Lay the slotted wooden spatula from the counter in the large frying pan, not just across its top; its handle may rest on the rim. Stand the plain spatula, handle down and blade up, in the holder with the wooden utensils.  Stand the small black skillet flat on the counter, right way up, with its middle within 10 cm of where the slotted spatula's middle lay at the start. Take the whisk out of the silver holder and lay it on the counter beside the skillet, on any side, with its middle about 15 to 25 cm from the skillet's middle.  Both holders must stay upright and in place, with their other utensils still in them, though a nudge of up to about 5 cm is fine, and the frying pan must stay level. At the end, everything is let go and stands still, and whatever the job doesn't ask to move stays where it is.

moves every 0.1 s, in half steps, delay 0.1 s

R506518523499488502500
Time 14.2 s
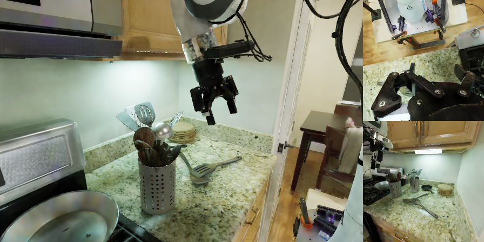C518 R529543378535592484426516435088e608455335

R511536547497478503500
R512538551497476503500
R517546562495472504500
R519550569495468505500
R523552575496466507500
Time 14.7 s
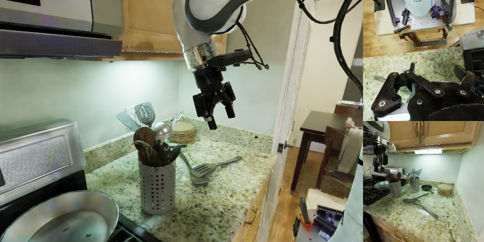C518 R530549385535593486434514426088e607455337

R524556578496462507500
R524558580494460508500
R521554575495462505500
R521556575495462505500
R519556578495460505500
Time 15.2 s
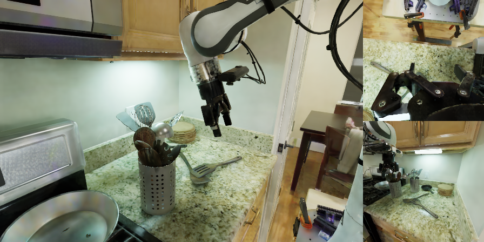C518 R534559398534594491451510413088e604455340

R518552574495462505500
R523554575495460505500
R524554578494460508500
R525552574496462507500
R529552575496462507500
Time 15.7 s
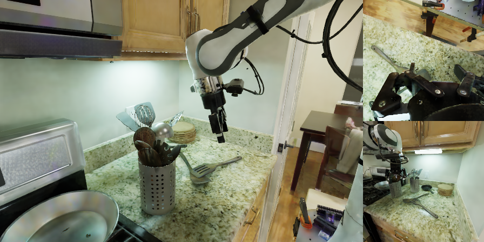C518 R537570411532595496472505404088e601455345

R534552576496460507500
R535552573496462507500
R537554575496460507500
R537554575496460507500
R534552571498462507500
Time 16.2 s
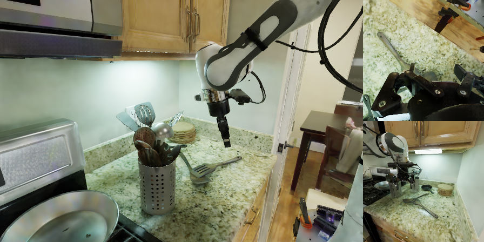C518 R543580424527596500494502400088e598456350

R529556573498460507500
R522560573498456509500
R518554566498460507500
R512558567497460505500
R507562569497458505500
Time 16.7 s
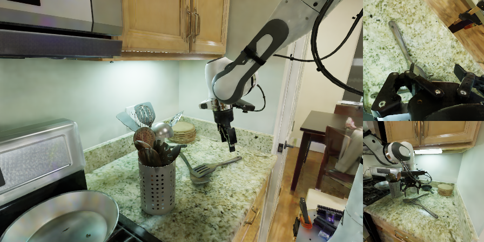C518 R548590436522597504517500402088e595458357

R501554564499462504500
R496556569499462504500
R492554569499462502500
R492550567499464502500
R493540558499472502500
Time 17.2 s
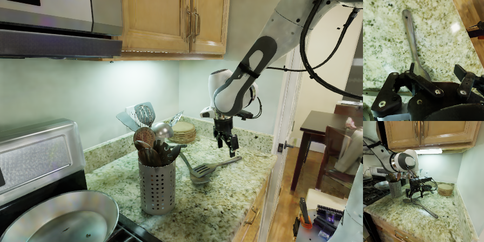C518 R548601445518598507539500408088e589461366

R491536550501476502500
R491528544501480502500
R490524538501484502500
R493520533501486502500
R492518531501486502500
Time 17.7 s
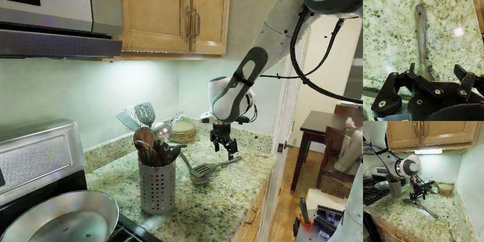C518 R547608451516598509550500413088e585465372

R493516529501488502500
R493516529501488502500
R493514529501488502500
R492510525501490502500
R493506521501492502500
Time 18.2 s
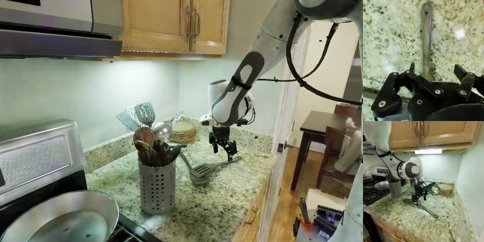C518 R547611453515598509554500416088e584467375

R493502519
R494500516
R494500514
R496500514
R495500512
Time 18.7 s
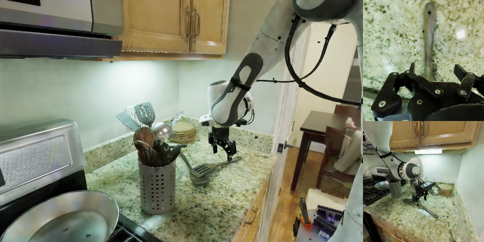C518 R546611454515598510556500417088e583467376

R498500509
R497500505
hold
hold
hold
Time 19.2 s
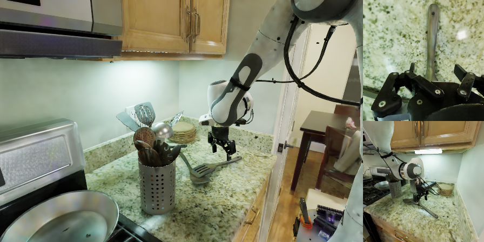C518 R546611456514598510557500418088e583468377

hold
hold
R500522500500500500472
R499544502500500500472
R499562502499500498475
R501568504499500498486
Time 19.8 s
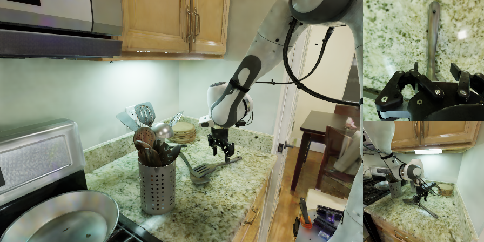C518 R545614456514599510557500418069e582469378

R500552506
R500532508
R500514508502502499460
R502502508502502499460
R504498507502502499460
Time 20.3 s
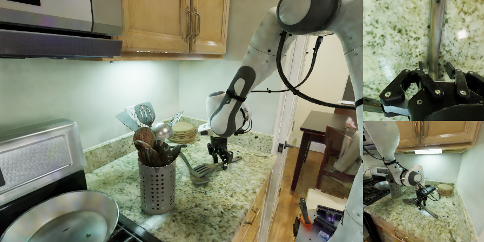C518 R545622456514599509558500419051e579473382

R506500500501502498460
R508502498501502498465
R509498493499502498473
R507500494499502498473
R507500494499502498473
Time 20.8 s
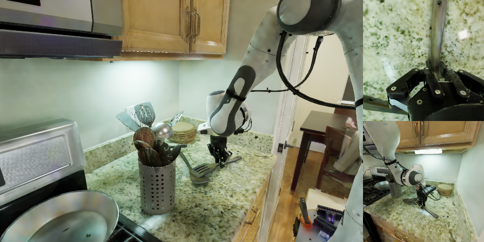C518 R545622457513599510558500418028e579473382

R507476494
R507452494
R509432493
R509414493
R507426490
R508446485
R510468483
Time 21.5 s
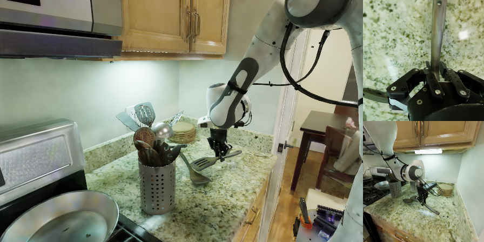C518 R544613458513599511557502418028e581470379

R511482480
R511488480
R511488480
R508486483
R505486488
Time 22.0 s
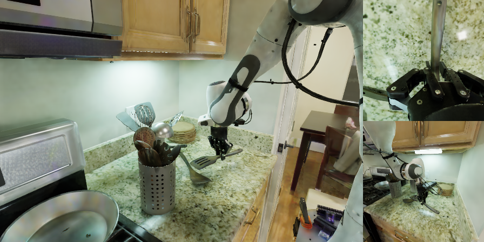C518 R545612457514598510557500418028e583469378

R502490493
R501494496
hold
hold
R499504502
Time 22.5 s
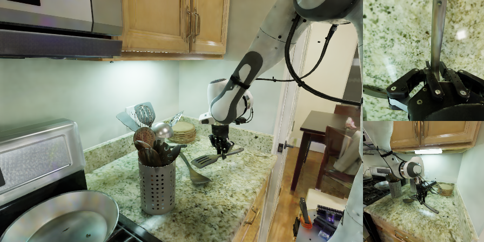C518 R546610456514599509557500418028e584467376

R499504502
R499504502
R499504502
R499504502
R499504502
R499504502
R504494476502496501490
R510484447504490501490
R512478439507490502490
R510468425509488504490
R507464413509486504490
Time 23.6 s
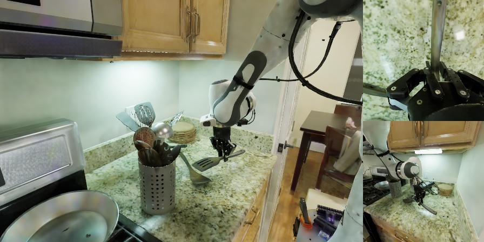C518 R547610450514599509560499420028e585465373

R504462401509486504490
R501468421509492504490
R496468420510494506490
R492470417510494506490
R488470406507492504490
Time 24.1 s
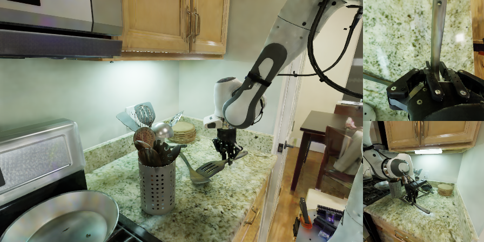C518 R548606436512599512567501425028e591460363

R489474424507494504490
R485474423507494504490
R482472420507494504490
R477472411507494504490
R480476429507496504490
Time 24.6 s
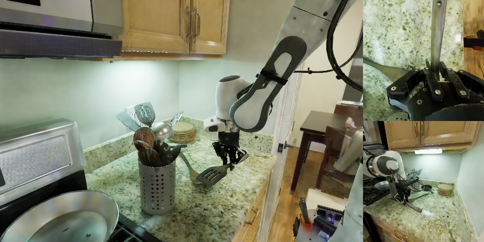C518 R545603421511599513571502430028e596457354

R479474425505496503490
R476474422505496503490
R471474411503496503490
R477476425
R475476424501500502490
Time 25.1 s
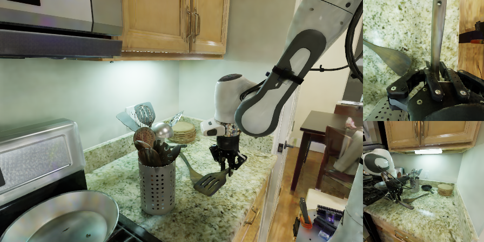C518 R540601407509598515575503434028e600455346

R472474423501500502490
R465474412501500502490
R472478429
R471478427502500501490
R469478426501500502490
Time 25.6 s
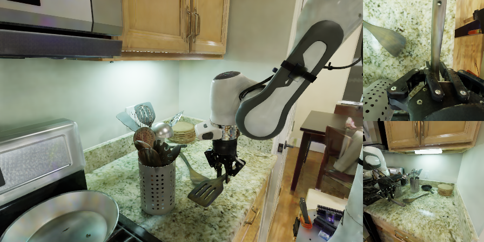C518 R535599394508599514578502437028e603455341

R460476416501500502490
R469478432
R464478431501500502490
R458478431499500502490
R449476423
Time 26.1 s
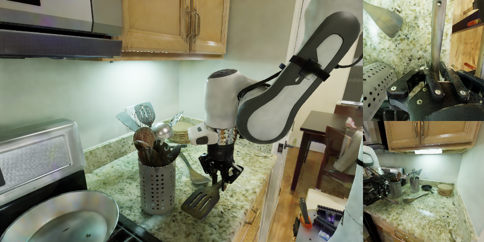C518 R529597381507599513580502440028e605455337

R456478438501502502490
R451478437501502502490
R446478434498500501490
R438478426
R448482440
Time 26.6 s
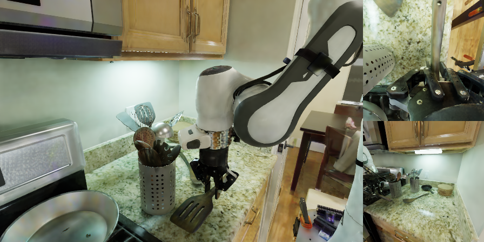C518 R521594369506599512582502443028e605455336

R443488437498502501490
R437490437496502501490
R428490429496502501490
R440492442
R435494439496502501490
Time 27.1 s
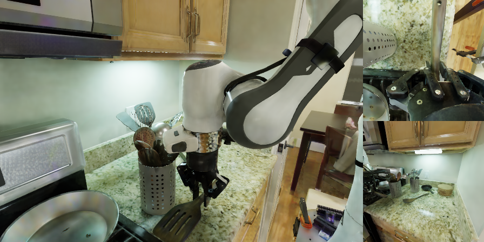C518 R512591358504599511584502446028e603455336

R431494438
R422492430496502501490
R436494443
R431494445496504501490
R425496446496504501490
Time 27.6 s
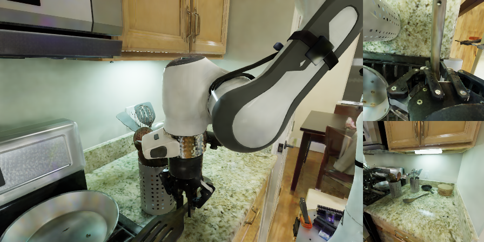C518 R502590348502600509585503448028e597456337

R415494441497502503490
R430496451
R426498452499502502490
R419498456
R408496453501502504490
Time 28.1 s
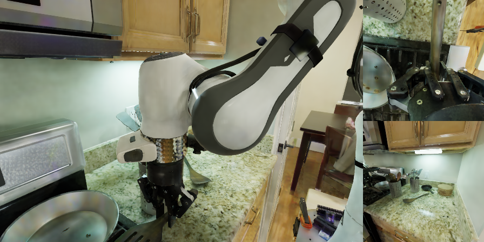C518 R490589339500600506586504449028e589457339

R423498463
R418500467504502505490
R411502473504502507490
R398500470505502509490
R414502476504502507490
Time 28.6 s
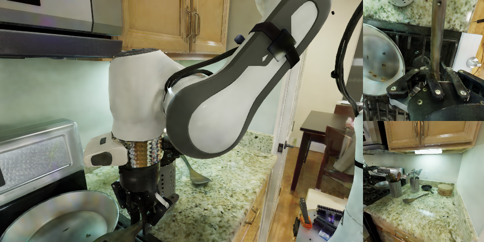C518 R477587333496600506587507451028e581460341

R408506484505502509490
R402508492505502511490
R389508498508502514490
R408510499506502513490
R408514513508500514490
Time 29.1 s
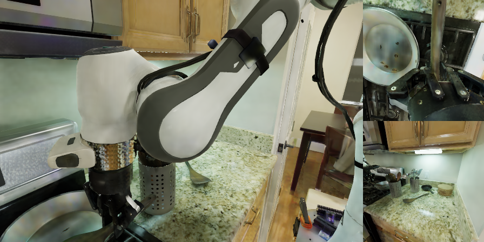C518 R463587331490599508588512453028e572464343

R406516528511500518490
R401516538514500519490
R404518552516498519490
R409520563517498516490
R415522569517498516490
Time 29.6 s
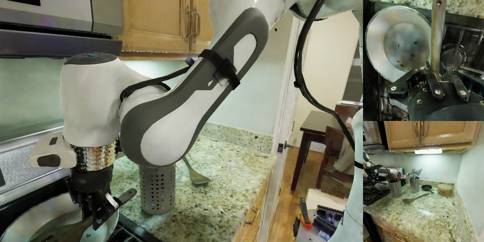C518 R450588338482597514588522458028e565468346

R433518550514498513490
R440520554515498510490
R446520561517496508490
R446522575519494507490
R454520558516496506490
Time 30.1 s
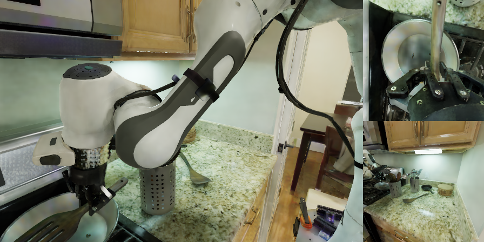C518 R442591351478595522588529463028e559472348

R455524562516494498490
R454526567520490490490
R458524566519488486490
R458526564520488476490
R456528558519488466490
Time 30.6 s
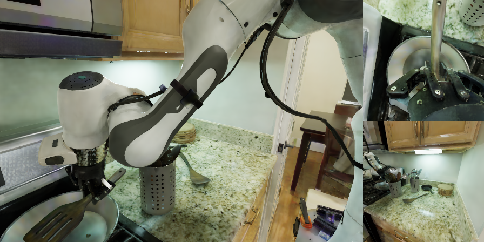C518 R439594364482594529591527469028e554477351

R451530541518488460490
R448532521513490459490
R448538498508492462490
R449542487506494469490
R455544488503496481490
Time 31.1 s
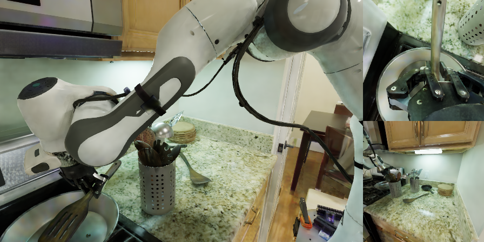C518 R435597371503593537597506477028e544488351

R462542492504498491490
R472536495
R479528500
R483522499
R483520499
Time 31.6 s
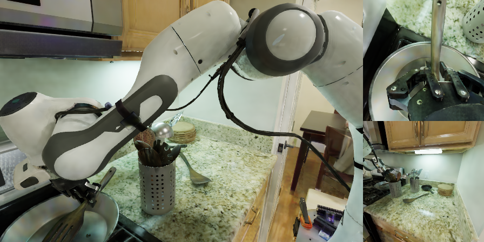C518 R432604370509593536597499478028e538497351

R483520499
R483516499
R483512499
R483508499504500501533
R483506499504500501533
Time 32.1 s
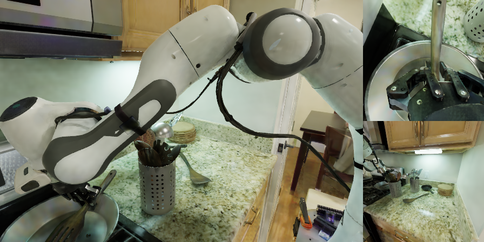C518 R432606370509593536597499478028e537499351

R485504500506500500532
R490504503506500500523
R495504505504500501513
R500502506
R502500508
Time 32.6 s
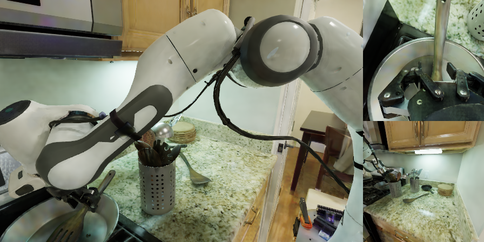C518 R430607369509592537598500478060e536501349

R502498506
hold
hold
hold
hold
R505474509511496501528
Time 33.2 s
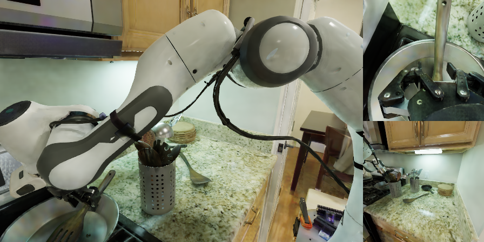C518 R430607370509592538598500478060e536501349

R508448521521490500528
R513420532533484499525
R523400537541480499515
R533386537546478500505
R543382534546476500500
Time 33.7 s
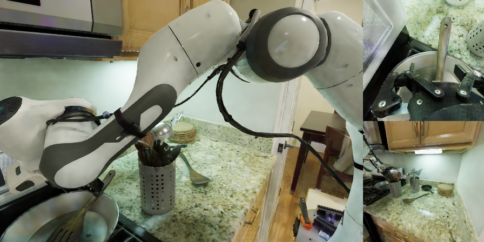C518 R428597376504584554599504487089e538497347

R550374532546476500500
R559368531545476498500
R563362534543476498500
R568360535543474498500
R570368551543474498500
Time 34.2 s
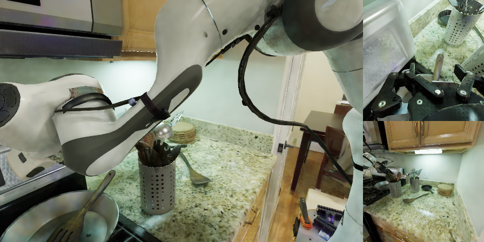C518 R431573382492564577600506505089e546484341

R574380565543474496500
R572410573536478496500
R569436576532482495500
R562456574528482496500
R546480545516486498500
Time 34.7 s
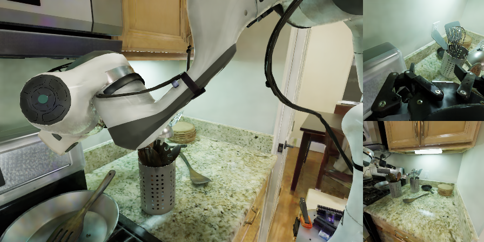C518 R438551397482539590598501519089e558473341

R542490546512486497500
R540490555513488496500
R543486571516488498500
R538496556510490497500
R541502559505492496500
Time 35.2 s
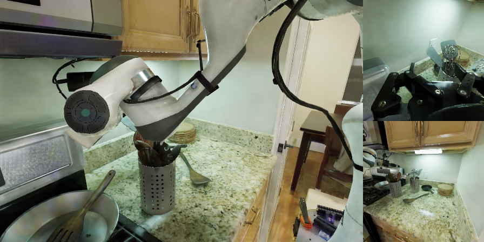C518 R443545409477525594597497524089e562469343

R542504563505494496500
R545504573505494496500
R540508553501494498500
R545518556495500497500
R546522554489506497500
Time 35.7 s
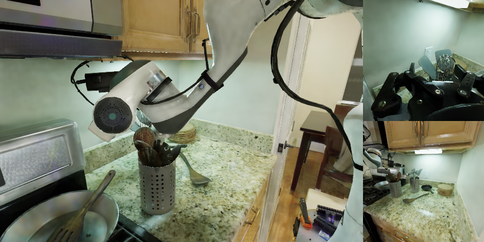C518 R448543423477518596597494525089e564469346

R546524552487508497500
R538524539487506497500
R537532529481508497500
R534536519477512498500
R533536516474512497500
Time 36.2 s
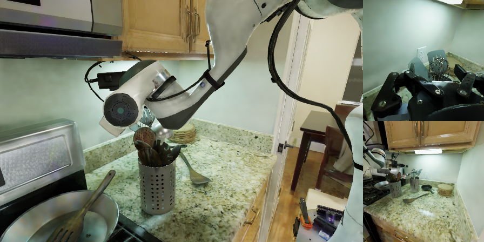C518 R453544432483520596598495519089e564468348

R527532513476512496500
R517526510480506495500
R512526507482504495500
R512528505479504493500
R512532505478506494500
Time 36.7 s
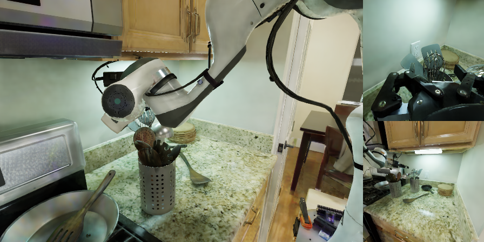C518 R457547435490528595599497512089e565468349

R510532507478508494500
R508532508478506494500
R504530505482504495500
R499528502486500496500
R498526499488498495500
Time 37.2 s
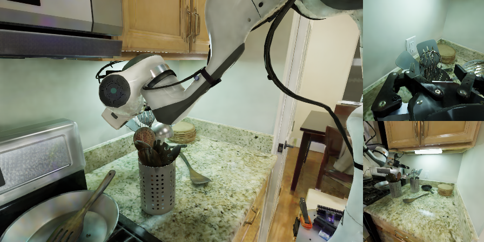C518 R459549437495535594600498506089e565468350

R497526497490498494500
R497524497490498494500
R497522497490498494500
R497518497493498496500
R498512499495498497500
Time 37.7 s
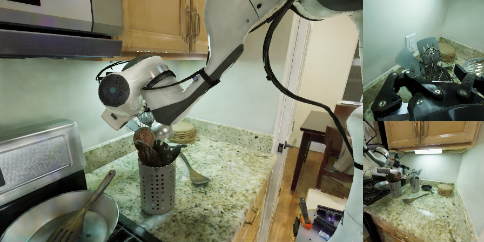C518 R459551436495537593600497506089e564469350

R499506498
hold
hold
hold
hold
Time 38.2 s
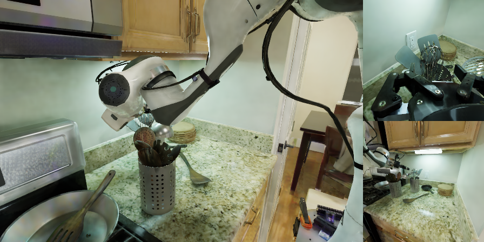C518 R459552436495539592600496507089e564469351

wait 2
R503510524
R503520547
R501528564
R498530573501500502500
R493528571
R490526567
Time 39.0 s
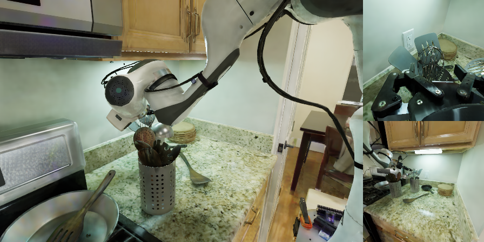C518 R460556444496541591600496506089e562471354

R488516547505498503500
R488508530505498503500
R488502516507498502500
R488498510507496502500
R491496507505496503460
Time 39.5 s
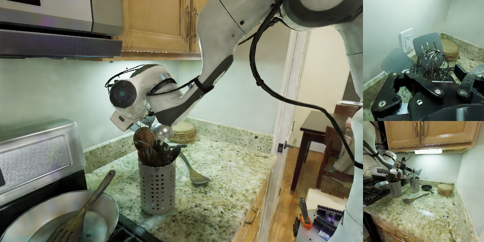C518 R460559451497541591600496506089e560473357

R493496506505498503460
R493496506505498503460
R496496507505498503460
R495498505505498503460
R497500505503500503460
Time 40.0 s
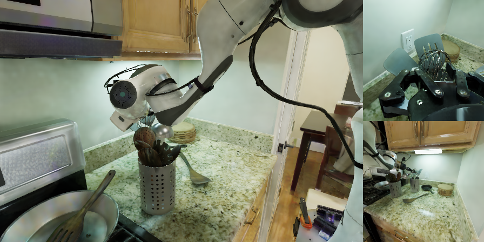C518 R459559452495540591600496507059e559474357

R499500502502500501460
R498500501502500501460
R506478492507500504490
R515458486512500507490
R526440474517502510490
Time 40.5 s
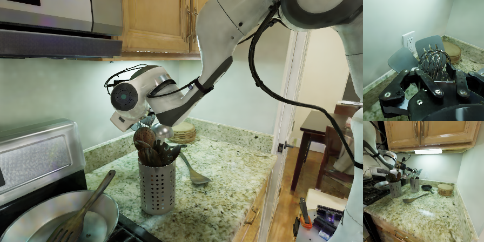C518 R458558452494538592600498508059e559474356

R539428462522504511490
R548426449524504512490
R554428441524502512490
R549448453517502510490
R545464469510502506490
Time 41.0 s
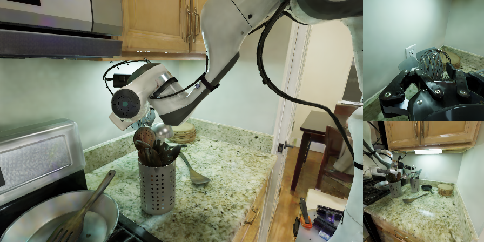C518 R460549447491524597600504508059e562471353

R537476484
R533482491
R531484491
R528484490
R524486489
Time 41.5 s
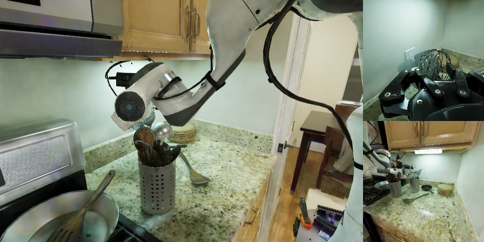C518 R462547445491521597599506508059e564469351

R516488489
R509492493
R503498497
hold
R496504501
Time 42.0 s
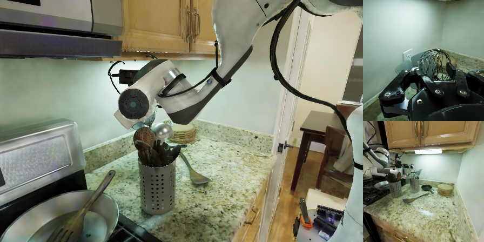C518 R465545444491521597600507507059e567467350

R497504503
R497504503
R497504503
R497504503
R497504503
R497504505
R497502505
R506480484509500504490
R517458464522500511490
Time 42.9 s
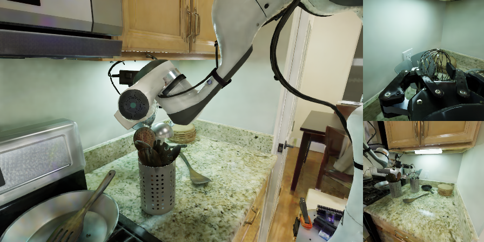C518 R465545444492520598600506507059e567467350

R530436442530500517490
R544422426535500521490
R556414418537500523490
R564412418538498525490
R571416418540496526490
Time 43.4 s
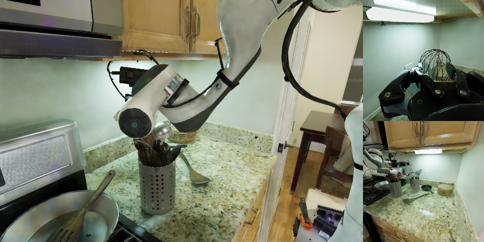C518 R469533434492498600599514508059e570465346

R573420419541496528490
R573430428539496527490
R571436435534498526490
R576444466521504530490
R584446495507510531490
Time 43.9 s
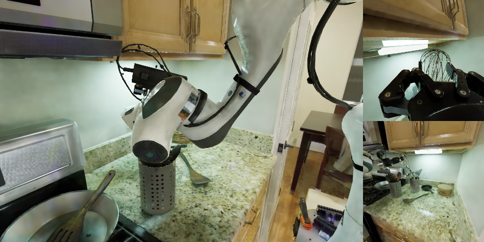C518 R480520421495471596596526513059e575462342

R589452527497514534490
R595458544491518534490
R596464554489520534490
R594478563486520533490
R591490566484522533490
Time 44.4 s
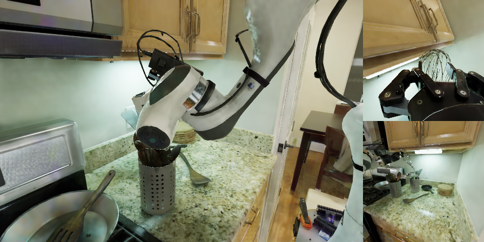C518 R494511426510470595590543505059e580460343

R585498568482520532490
R578514572480520533490
R568526574476518534490
R560532575476518534490
R551544573474516532490
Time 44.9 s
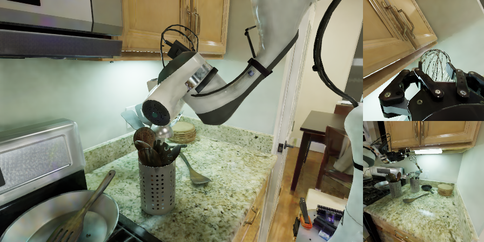C518 R509511439527480594581558489059e585458345

R546554570472516533490
R541558565472516533490
R536566563472516533490
R531572560472516533490
R526574557471514531490
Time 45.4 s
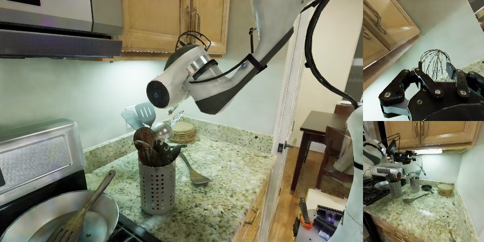C518 R519520451539498592568567472059e586458348

R524580556471514531490
R521584554472514533490
R518582551473514530490
R518582551471514531490
R520584550472514533490
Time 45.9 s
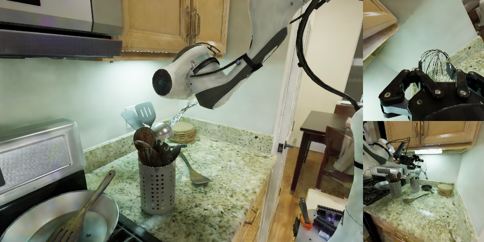C518 R526534461545520587555571455059e585459352

R518578549474512532490
R522576548474512532490
R524578547472512533490
R520568542474512532490
R525568545474512532490
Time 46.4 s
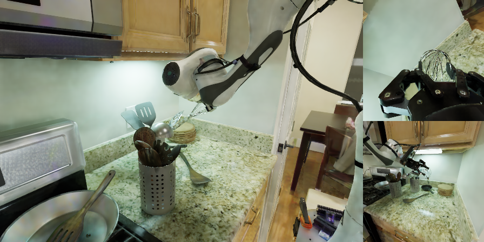C518 R533548469547541578539570440059e585460356

R527568546472512533490
R522558542473510528490
R526556542473510530490
R529556544472510533490
R523548537475506528490
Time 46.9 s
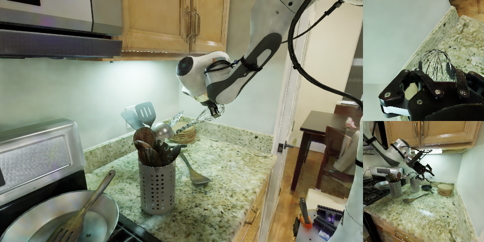C518 R541561476544561566520565427059e585461360

R530550540473508530490
R534554538472508533490
R524544535477506529490
R531546535478506531490
R532552533476508534490
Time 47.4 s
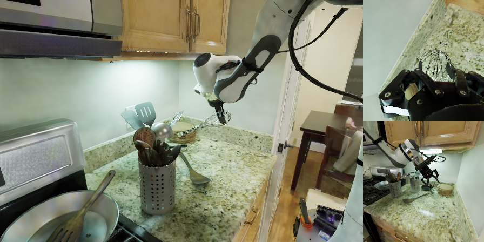C518 R550571481537578551504554416059e587462365

R524544527481506528490
R530548527479508531490
R534556526479508535490
R525544522481506530490
R529550523482506532490
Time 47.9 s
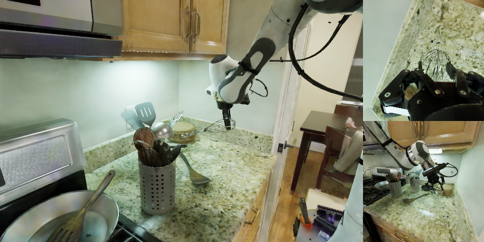C518 R558582485525590536489539409059e587464370

R528556519481508534490
R517542518485506529490
R524548518485506529490
R524554520482508532490
R514540521489506526490
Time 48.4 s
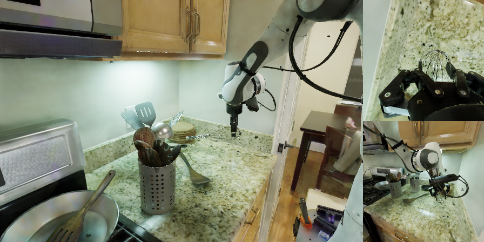C518 R565593485511597520477522405059e589466377

R520548526489506526490
R520556526487508528490
R513548525489508526490
R516550527489506522490
R509546525493504519490
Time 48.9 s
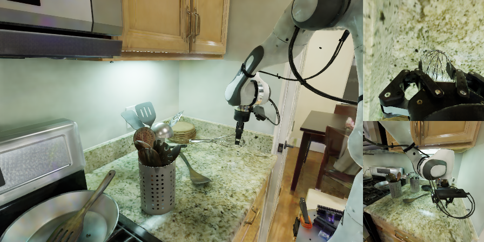C518 R571604484496600509469507405059e591470385

R502542520492504517490
R499532519496502514490
R498526521499502511490
R496520522500500508490
R494514522
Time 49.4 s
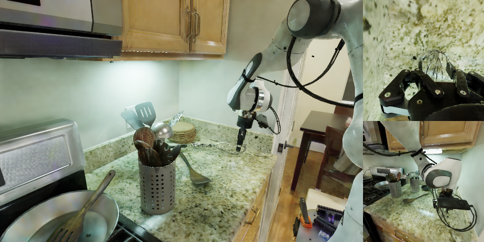C518 R573613484490599503466500406059e593475391

R494512522
R496512522
R498514523505500503490
R498516523505500503490
R500514523505500503490
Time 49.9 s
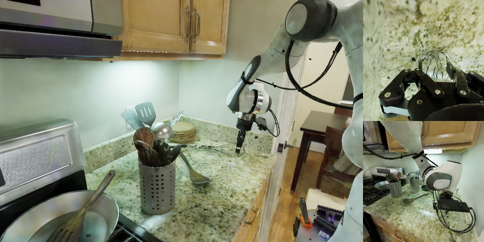C518 R572616484489599502466498406059e593476393

R500512523507500502490
R500510521507500502530
R500508521507500502530
R500508521505500503530
R500506521505500503521
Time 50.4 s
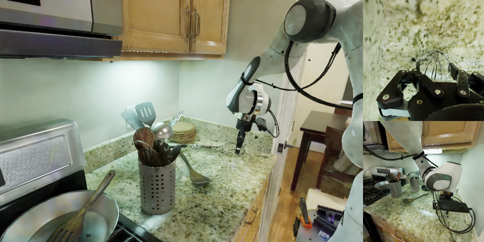C518 R572617484489599502466498406072e593477394

R501502518505500503511
R502498516
R501496510
R501496504
hold
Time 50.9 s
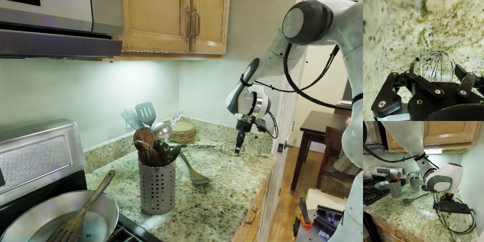C518 R572618487487599504466500406088e593478395

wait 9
R503470497
R503440495
R491428498500502500500
R481422499499504502500
R456432500495510505500
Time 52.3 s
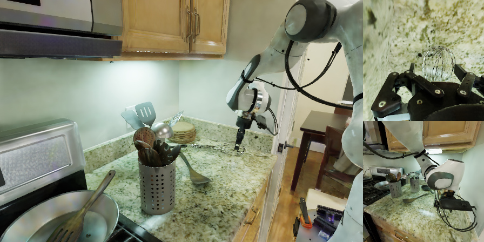C518 R571612489486599506466501406088e593476393

R435442504494516508500
R421454505494518508500
R407462509493522510500
R403466510491524513500
R402468513492524515500
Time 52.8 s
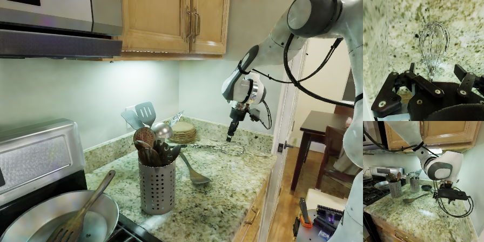C518 R559603490481598506460498409088e592474390

R430480511493518510500
R428488512490520509500
R423492513489522511500
R407492517487524514500
R427496514490520509500
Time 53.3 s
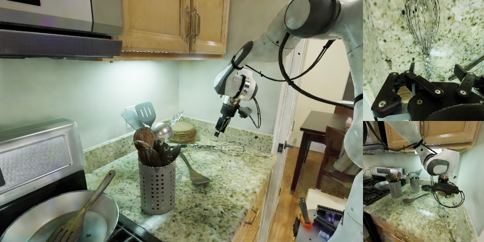C518 R545598492473596506451492414088e589475390

R423500513488520510500
R416504511487522512500
R402504513485524514500
R424506511489518511500
R422506511488520510500
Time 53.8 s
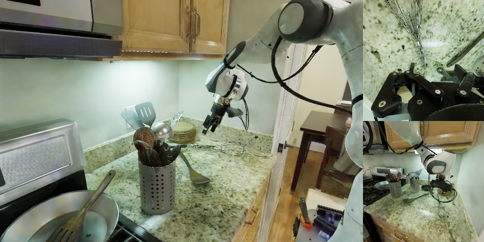C518 R531598494466594505443483420088e586478393

R416506511487522512500
R404506512485524514500
R424506511488518510500
R420510512488518510500
R414512513487522512500
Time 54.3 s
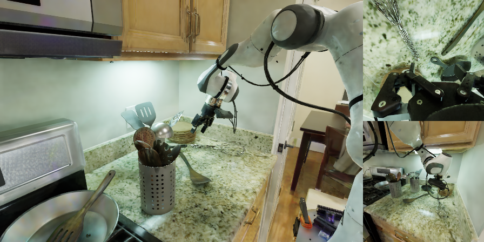C518 R517598495459591504437474427088e583482396

R402514515485524514500
R425514513488518510500
R421520514488520510500
R421522516489520511500
R417524515487522512500
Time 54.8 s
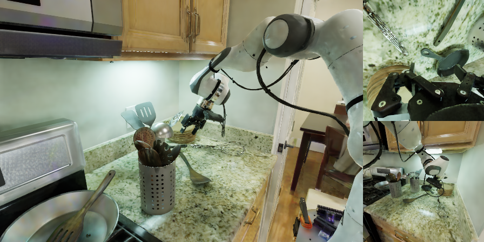C518 R504600495452588502432465435088e579488399

R424524517489520511500
R434524516492518508500
R444522516493516506500
R452520515495514504500
R458516514495512504500
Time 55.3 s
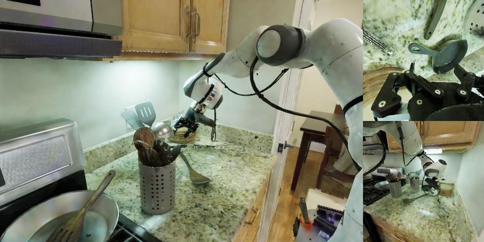C518 R493603496447585502430457443088e576494402

R464514512495510504500
R466514512495510504500
R468514511497510503500
R467514509497510503500
R471512508496510501500
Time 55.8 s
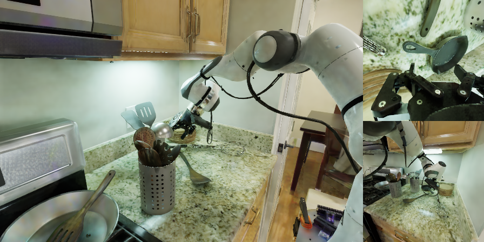C518 R489605497445583501430454446088e574497403

R477508508496508501500
R482506509498508501500
R486504508498508501500
R485504506498506501500
R485504506498506499500
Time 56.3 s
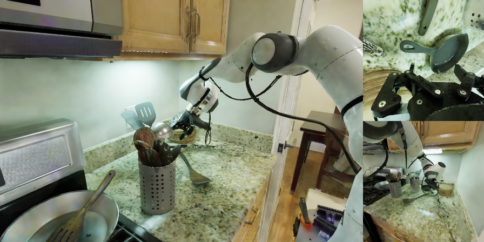C518 R487606497444583502429453447088e574499404

R487504506
R493504504
R499504502
R505504503
R507502502
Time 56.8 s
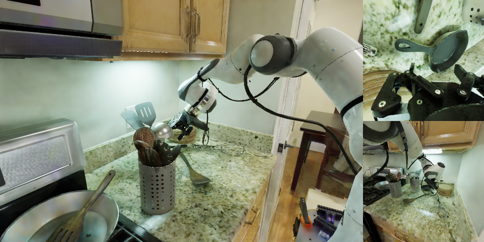C518 R485606497444583502428452450088e573500404

R506500500
R506500500
R504500499
hold
hold
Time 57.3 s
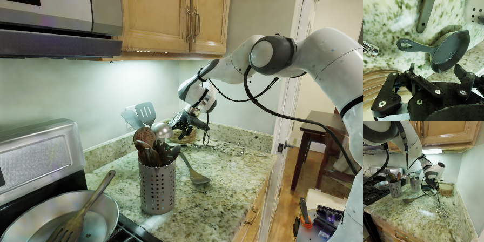C518 R485607498445583503428453449088e573500404

hold
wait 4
R487516499500500500460
R476534503500500500460
R466548505500500500460
R461558511501500502462
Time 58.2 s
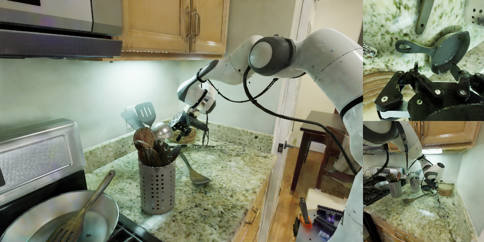C518 R484608497445583502428453449069e572502404

R461558515502502501473
R461556517502502501483
R469540517502502501494
R478526519
R486512518
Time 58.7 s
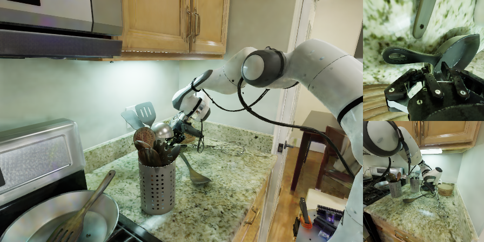C518 R478618496445584501428453449036e568509406

R492504517
R496502514502502501464
R495502512501502502464
R496504509501502502467
R497506505501500502478
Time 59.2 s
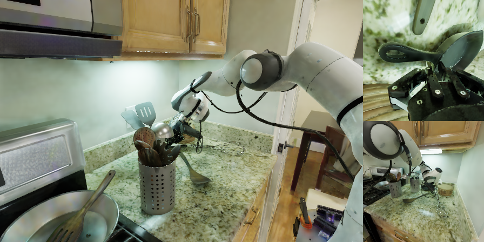C518 R477618498445583502428453449017e568512406

R499504502500500500489
R498504501500500500490
R500506500500500500490
R499506498500500500491
R508484500
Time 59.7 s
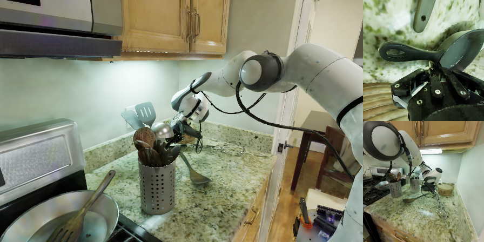C518 R477618499445583503428453449010e568512407

R517464501
R526444503
R534426503
R532426502
R527436493498500501494
R517444485496500501494
R509444481495498504494
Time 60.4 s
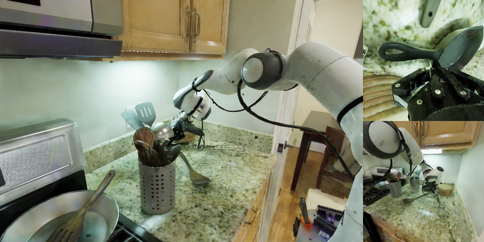C518 R480616502446584504427455449007e569511407

R505444482
R505442482
R503444482
R503448487
R498456492
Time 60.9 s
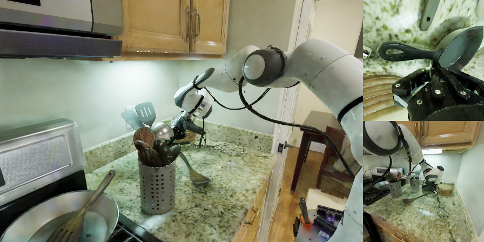C518 R482614500446584503427454449007e570508406

R495470497
R494486500
R494500502
R497508503
R497508505
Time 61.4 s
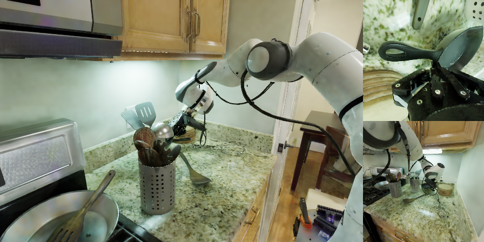C518 R482608499444583502428453449007e571504405

R496504507
R496502509
R496502509
R496502509
R496502507
R494502508
R494502508
R521490509
R550478509502502499494
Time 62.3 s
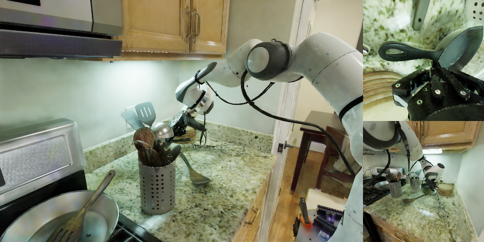C518 R482608499444583502428453450006e571504405

R558474509
R578468495
R591464475499502498494
R598464458
R605466444
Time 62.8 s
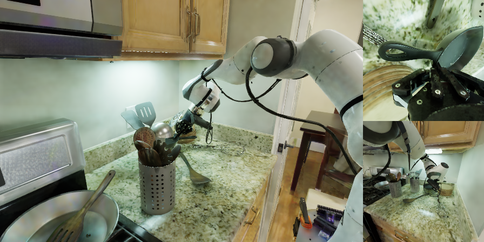C518 R492606503443582504427452451006e576500406

R609470437497500497494
R609474430
R608480424
R606482419499502496494
R606484417
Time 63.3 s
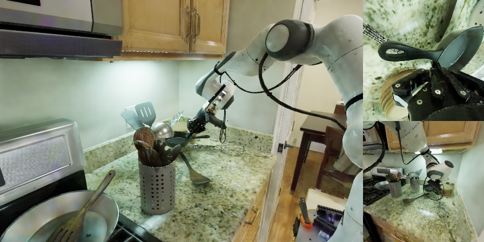C518 R508603498443582503427451452006e584489402

R604486413
R603488409
R601490410
R601492408
R601494408499502496494
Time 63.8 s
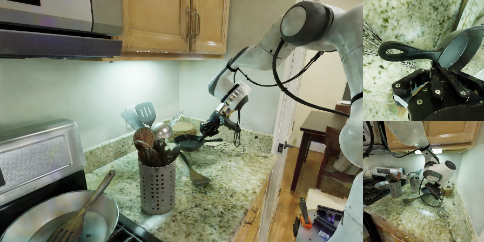C518 R524604488443582504427451453006e591480397

R599494408
R598496406
R597496407499500498494
R595496407
R595496407
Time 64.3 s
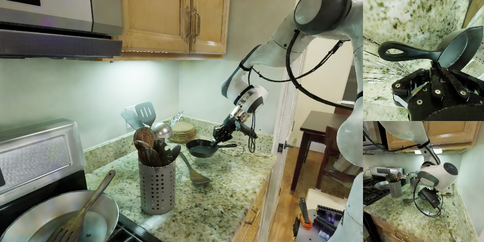C518 R539606477443582504426451453006e597474391

R594496405500500500494
R592496404
R586500407
R577500412
R560496425
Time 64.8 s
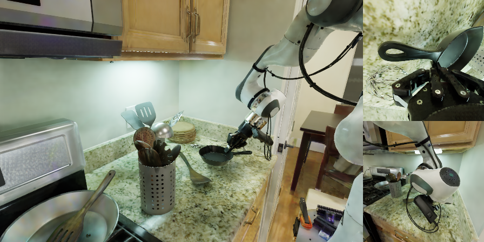C518 R554609466443582505426451453006e601469386

R542504441
R526510453
R518512462
R516516469
R516520475
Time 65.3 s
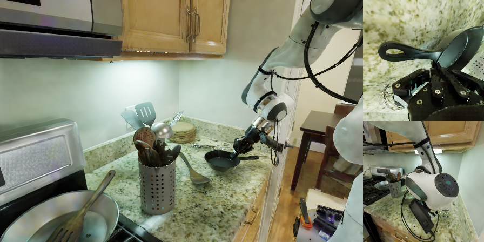C518 R559612461442582505427451453006e603468385

R516522477
R517522479
R516522483
R515520486
R513516488
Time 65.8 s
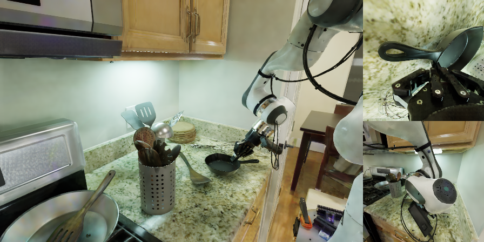C518 R559616459442581504427450453006e603470387

R511510489
R512504490
R512502490499502498526
R511500489499502498526
R511500489499502498524
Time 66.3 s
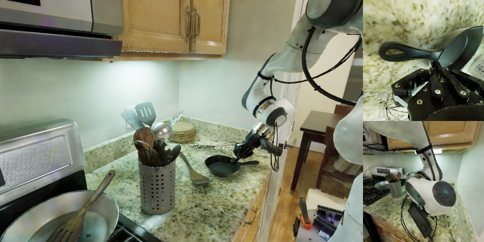C518 R559617459442581505427450453013e603471388

R514506482499500498514
R514508477
R514510477
R512506484
R508502492
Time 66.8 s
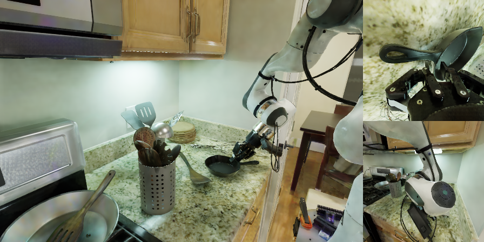C518 R560618458442581505427450454032e603470388

R506500498
hold
hold
hold
hold
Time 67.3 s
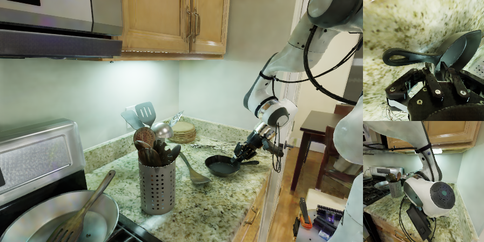C518 R561618457442582505426451454032e603470387

hold
R510480499499500498540
R520460498499500496540
R508440498498502486540
R486426494497504476540
R456424483496508464533
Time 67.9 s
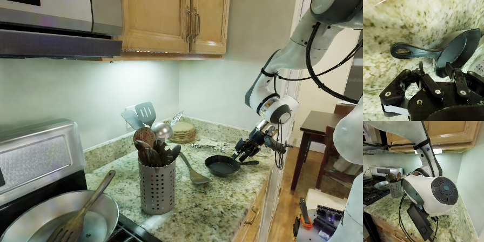C518 R564613459445583506425454453060e603468383

R432426473498510457523
R422438459500512456513
R422448451503514460500
R431466440505514465500
R439480436506516469500
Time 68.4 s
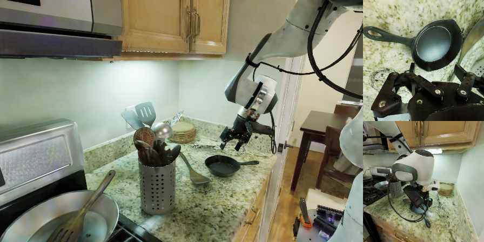C518 R550601454468594509414475456088e596461370

R458490447504514478500
R458498445504512484500
R457502443504512486500
R460504447505510488500
R454508438506510490500
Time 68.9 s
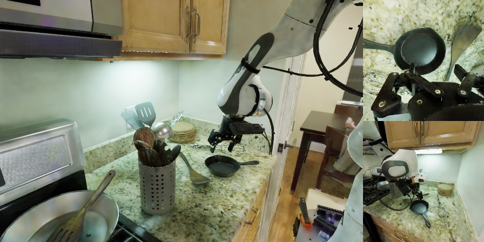C518 R540600444481597514409488460088e594459362

R450512433507510490500
R465510449506508492500
R465510449505508495500
R466512451505508495500
R463514448507510494500
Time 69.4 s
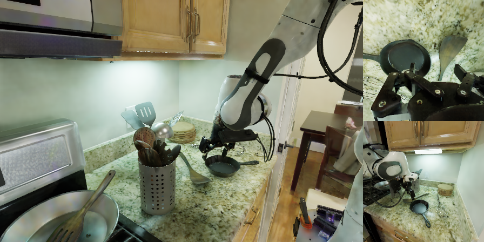C518 R532602433487598518408494462088e592459360

R460516447507508496500
R470512460503508497500
R474514468503508497500
R478514475503506497500
R478518475503506497500
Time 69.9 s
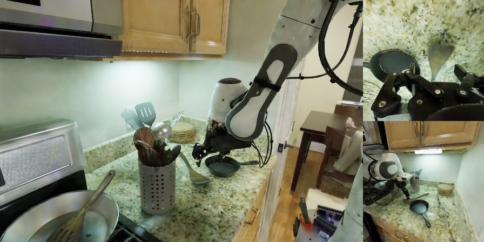C518 R526604424489597521407498464088e591459359

R484516481501506498500
R486520485
R487522489501504498500
R487524489
R485524490
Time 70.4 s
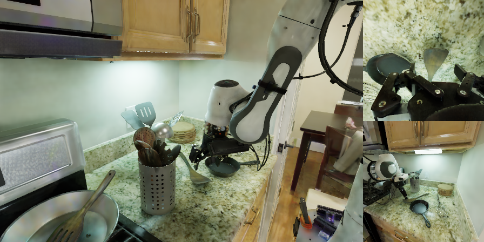C518 R523605420490597523406499465088e590459359

R483524490501504498500
R481522491
R482520497
R484516502
R488514508
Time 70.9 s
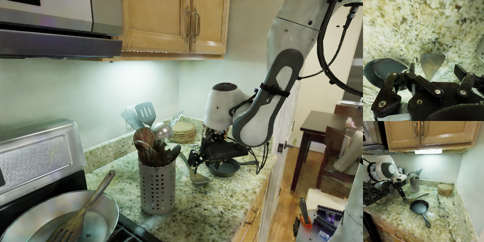C518 R522606417491597523406500465088e589460359

R489514511
R489512511
R488512510
R490512507
R493510504
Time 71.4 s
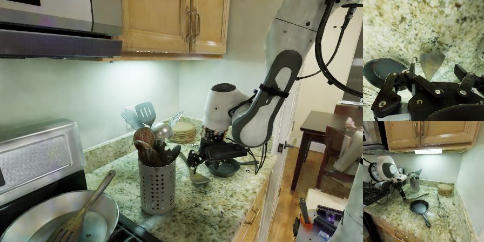C518 R521607418491597524406500466088e588460360

R497506503
hold
hold
R502496499
R504496499
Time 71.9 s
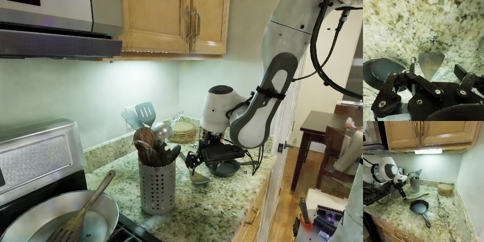C518 R520608418492597524406500467088e586461362

R504496499
R504496499
R504496499
R504496499
R504496499
R504496499
R501516504
R500534508
R497552511
R489566513
R483574515
R480578516
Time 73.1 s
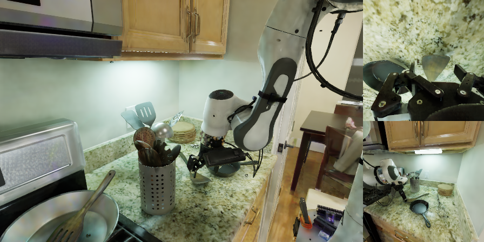C518 R522613420493597525406502467088e583463364

R479564514
R480550510
R481532505499498504460
R484522502499498504460
R486516502499500504460
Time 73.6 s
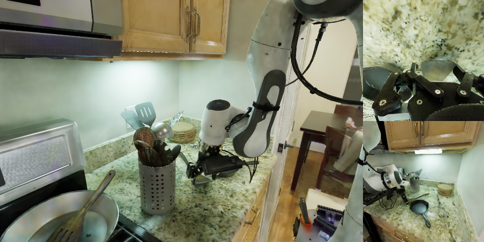C518 R521621422493597525406502467080e576467369

R487514499499500504460
R487514499497500503460
R487514499497500503460
R492492494497500503460
R496470487
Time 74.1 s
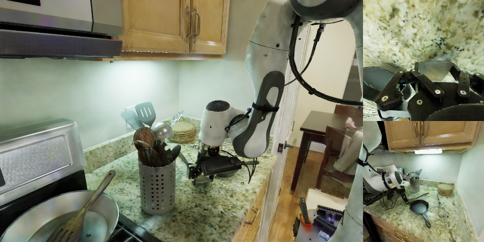C518 R520621422492596525406501467072e576468369

R501450483
R511432480
R522438483
R529452486501496496490
R530468488500496494490
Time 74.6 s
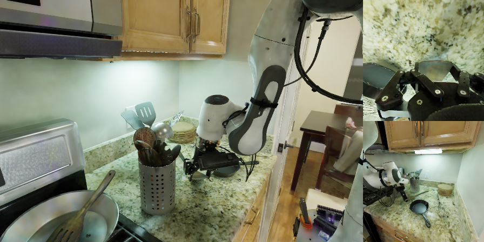C518 R517615420490596524405498468072e579465368

R528480490500496494490
R527486493500498494490
R525486493500498494490
R519486495
R513486496
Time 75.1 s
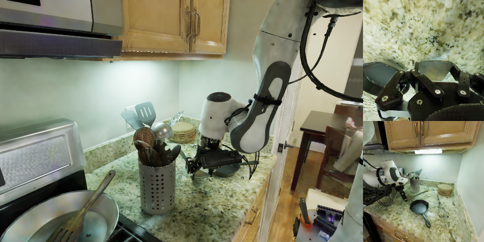C518 R519614420491597524406500467072e582464366

R508490498
R502496499
hold
R498504501
R496504501
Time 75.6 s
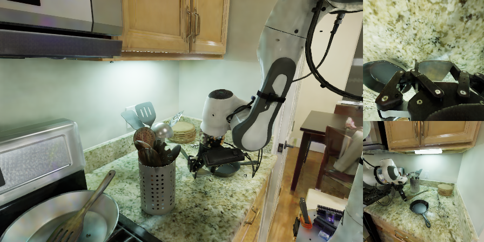C518 R521612419492597524406501467072e584462363

R496504501
R496504501
R496504501
R496504501
R496504501
R496504501
R503472495497510503490
R509440489495522505490
R517402481492530508490
R525374472490536509490
R526352466487538512490
R520344461483538515490
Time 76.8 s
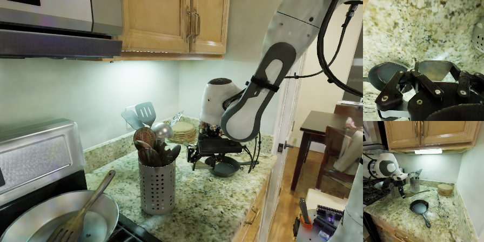C518 R520601417492598519401495484072e591459356

R510342460478536519490
R498344457474536520490
R485350461470532521490
R474354466467530524490
R465362472466528526490
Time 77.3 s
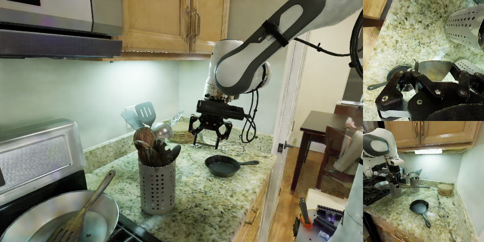C518 R519574410484599506402484510072e608455338

R462370475464526527490
R462376475462524527490
R462380475462524527490
R466380476462526527490
R470380475461526525490
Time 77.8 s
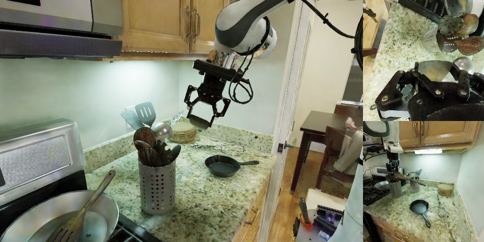C518 R512551404467593487409472531072e617455333

R477378475461528525490
R479374477461530525490
R483368478459532524490
R487366477459534524490
R488362480459532524490
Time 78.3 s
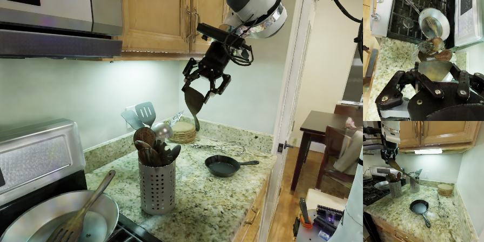C518 R506528398448580472421466550072e623457331

R487360483459532524490
R484360486457530524490
R480362489457530524490
R476372494455528523490
R472382497455526523490
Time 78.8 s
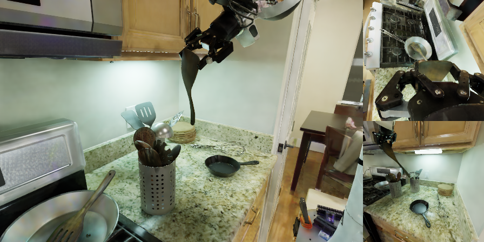C518 R502502393429561465437467570072e629458327

R468402503453524524490
R462418506451522524490
R463446510453522519490
R466470513459520516490
R470492519465518510490
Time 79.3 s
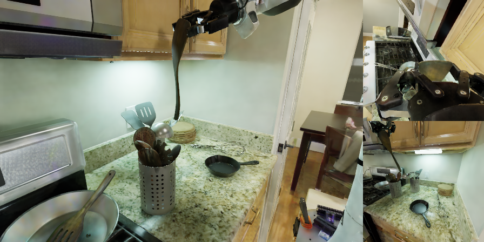C518 R495484390416536460450476583072e631459328

R476506519471516506490
R481514520474516503490
R485518521476516503490
R484520519476514503490
R486522518478514502490
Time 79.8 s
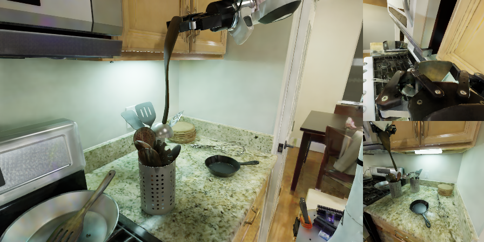C518 R491483390412524460456485588072e631459329

R491520521483512499490
R496518522489510497490
R498516521491508496490
R498514523493508496490
R498514521493508496490
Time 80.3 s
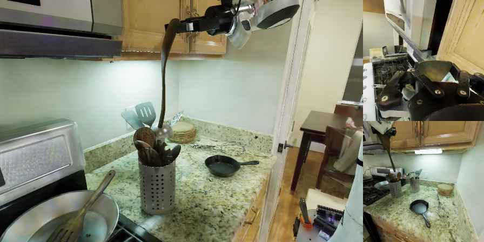C518 R489484389410520461458489590072e631459330

R498514521493508496490
R499512517493506496490
R499506511495504497490
R500502506
hold
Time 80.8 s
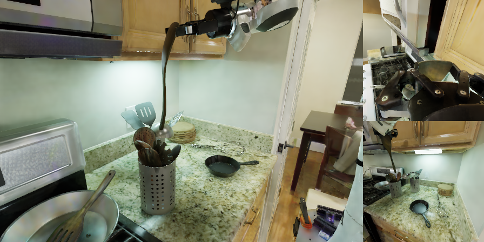C518 R489486392409521463461492592072e631458331

hold
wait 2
R495520504
R490542507
R482562511499500498490
R479574514
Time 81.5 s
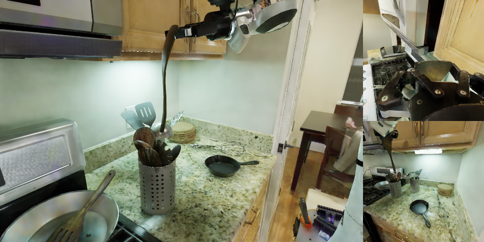C518 R489488393410521463461494592072e630458332

R477582515500500500490
R476584517
R478586517502498499490
R478586519502498499490
R476588519499498498490
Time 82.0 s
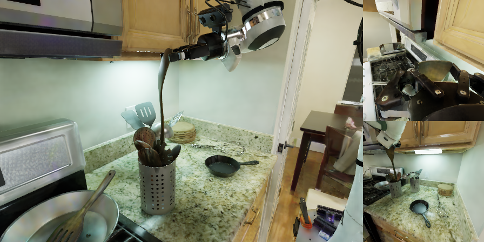C518 R485503395410523463461498592072e624456337

R474592520499498498490
R480570516
R480572516499498498490
R478572519497498497490
R480562516
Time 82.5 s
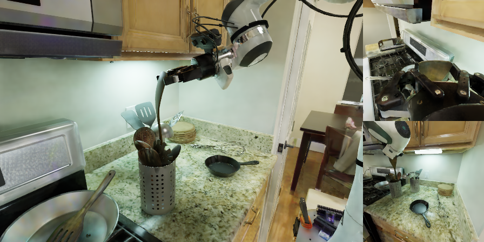C518 R481519398411526463462502592072e615455342

R481570516
R483576513501496502490
R486572510
R490568507501496504490
R493558506502496506490
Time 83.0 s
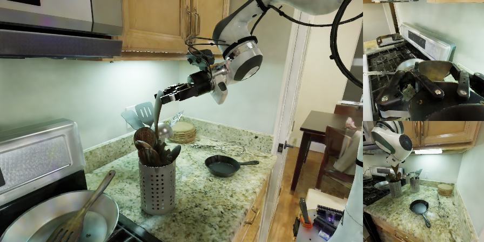C518 R479534399412529463463506593072e607455347

R495546504502496508490
R497534503502496508490
R498528501502496508490
R498520501502496508490
R500516500502496508490
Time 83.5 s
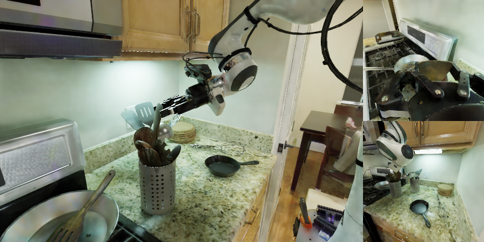C518 R478543400412530462462507592072e601456351

R500514500503496510490
R500514500503496510490
R500514500502496508490
R500512500502496508490
R500504500502498508490
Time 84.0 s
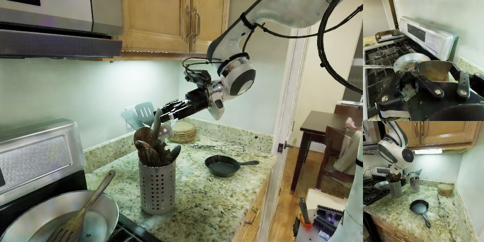C518 R478547400413530462462507592072e598456352

R500498500503498510490
R500494500503498510516
R502494499502496508516
R502496499502496508516
R502498499502498506509
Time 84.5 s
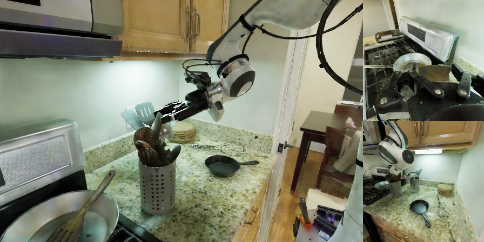C518 R478548400412529462462506592084e598456353

hold
hold
hold
hold
hold
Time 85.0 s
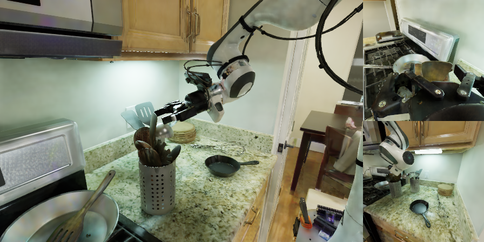C518 R478547400412527461461504592088e597457353

hold
hold
hold
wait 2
R525490510
R551478521
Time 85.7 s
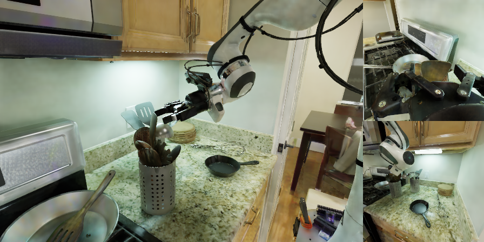C518 R478547400412527461461504592088e598457353

R551478519
R566466521
R576458518
R573458515
R589442521
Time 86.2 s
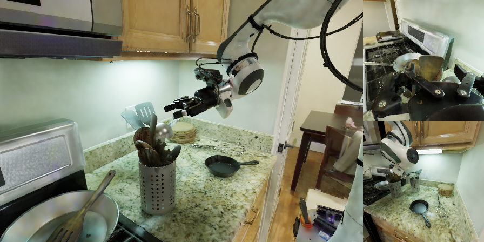C518 R487544406411527462461502592088e602456352

R601432526
R603428527
R599430527
R568452512
R537472498495500495500
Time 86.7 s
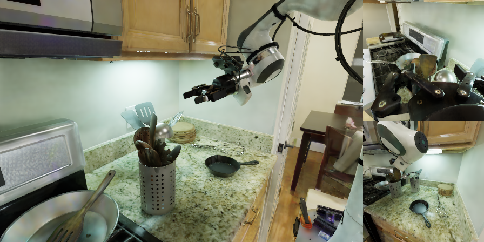C518 R503533413411526462461502592088e611455348

R516490489496498495500
R507498488496498495500
R506500490496498495500
R506498490496498495500
R504496493496498495500
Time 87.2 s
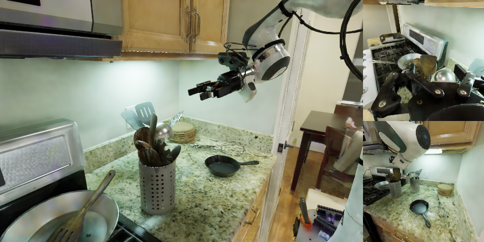C518 R506532414411526462461502592088e614455346

R503494495
R501494496
R499496498
hold
hold
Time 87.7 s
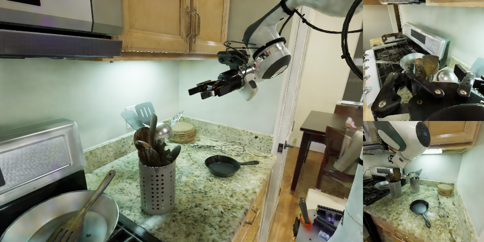C518 R507531412412527461460504592088e615455346

R501502502
R499502502
hold
hold
hold
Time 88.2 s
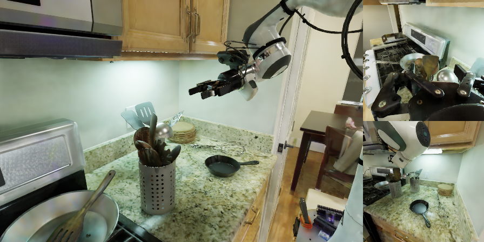C518 R507531412412527461460504592088e615455346

hold
hold
hold
hold
hold
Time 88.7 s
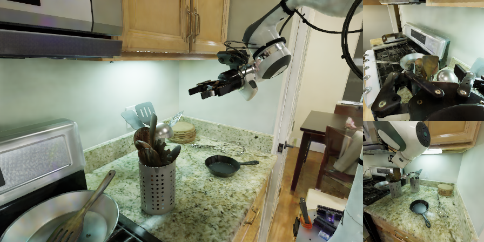C518 R507531412412527460460504592088e615455346

hold
hold
hold
hold
hold
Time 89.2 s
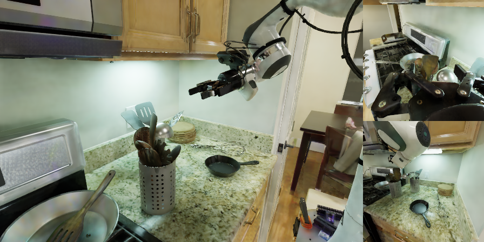C518 R507531412412527461460504592088e615455346

done
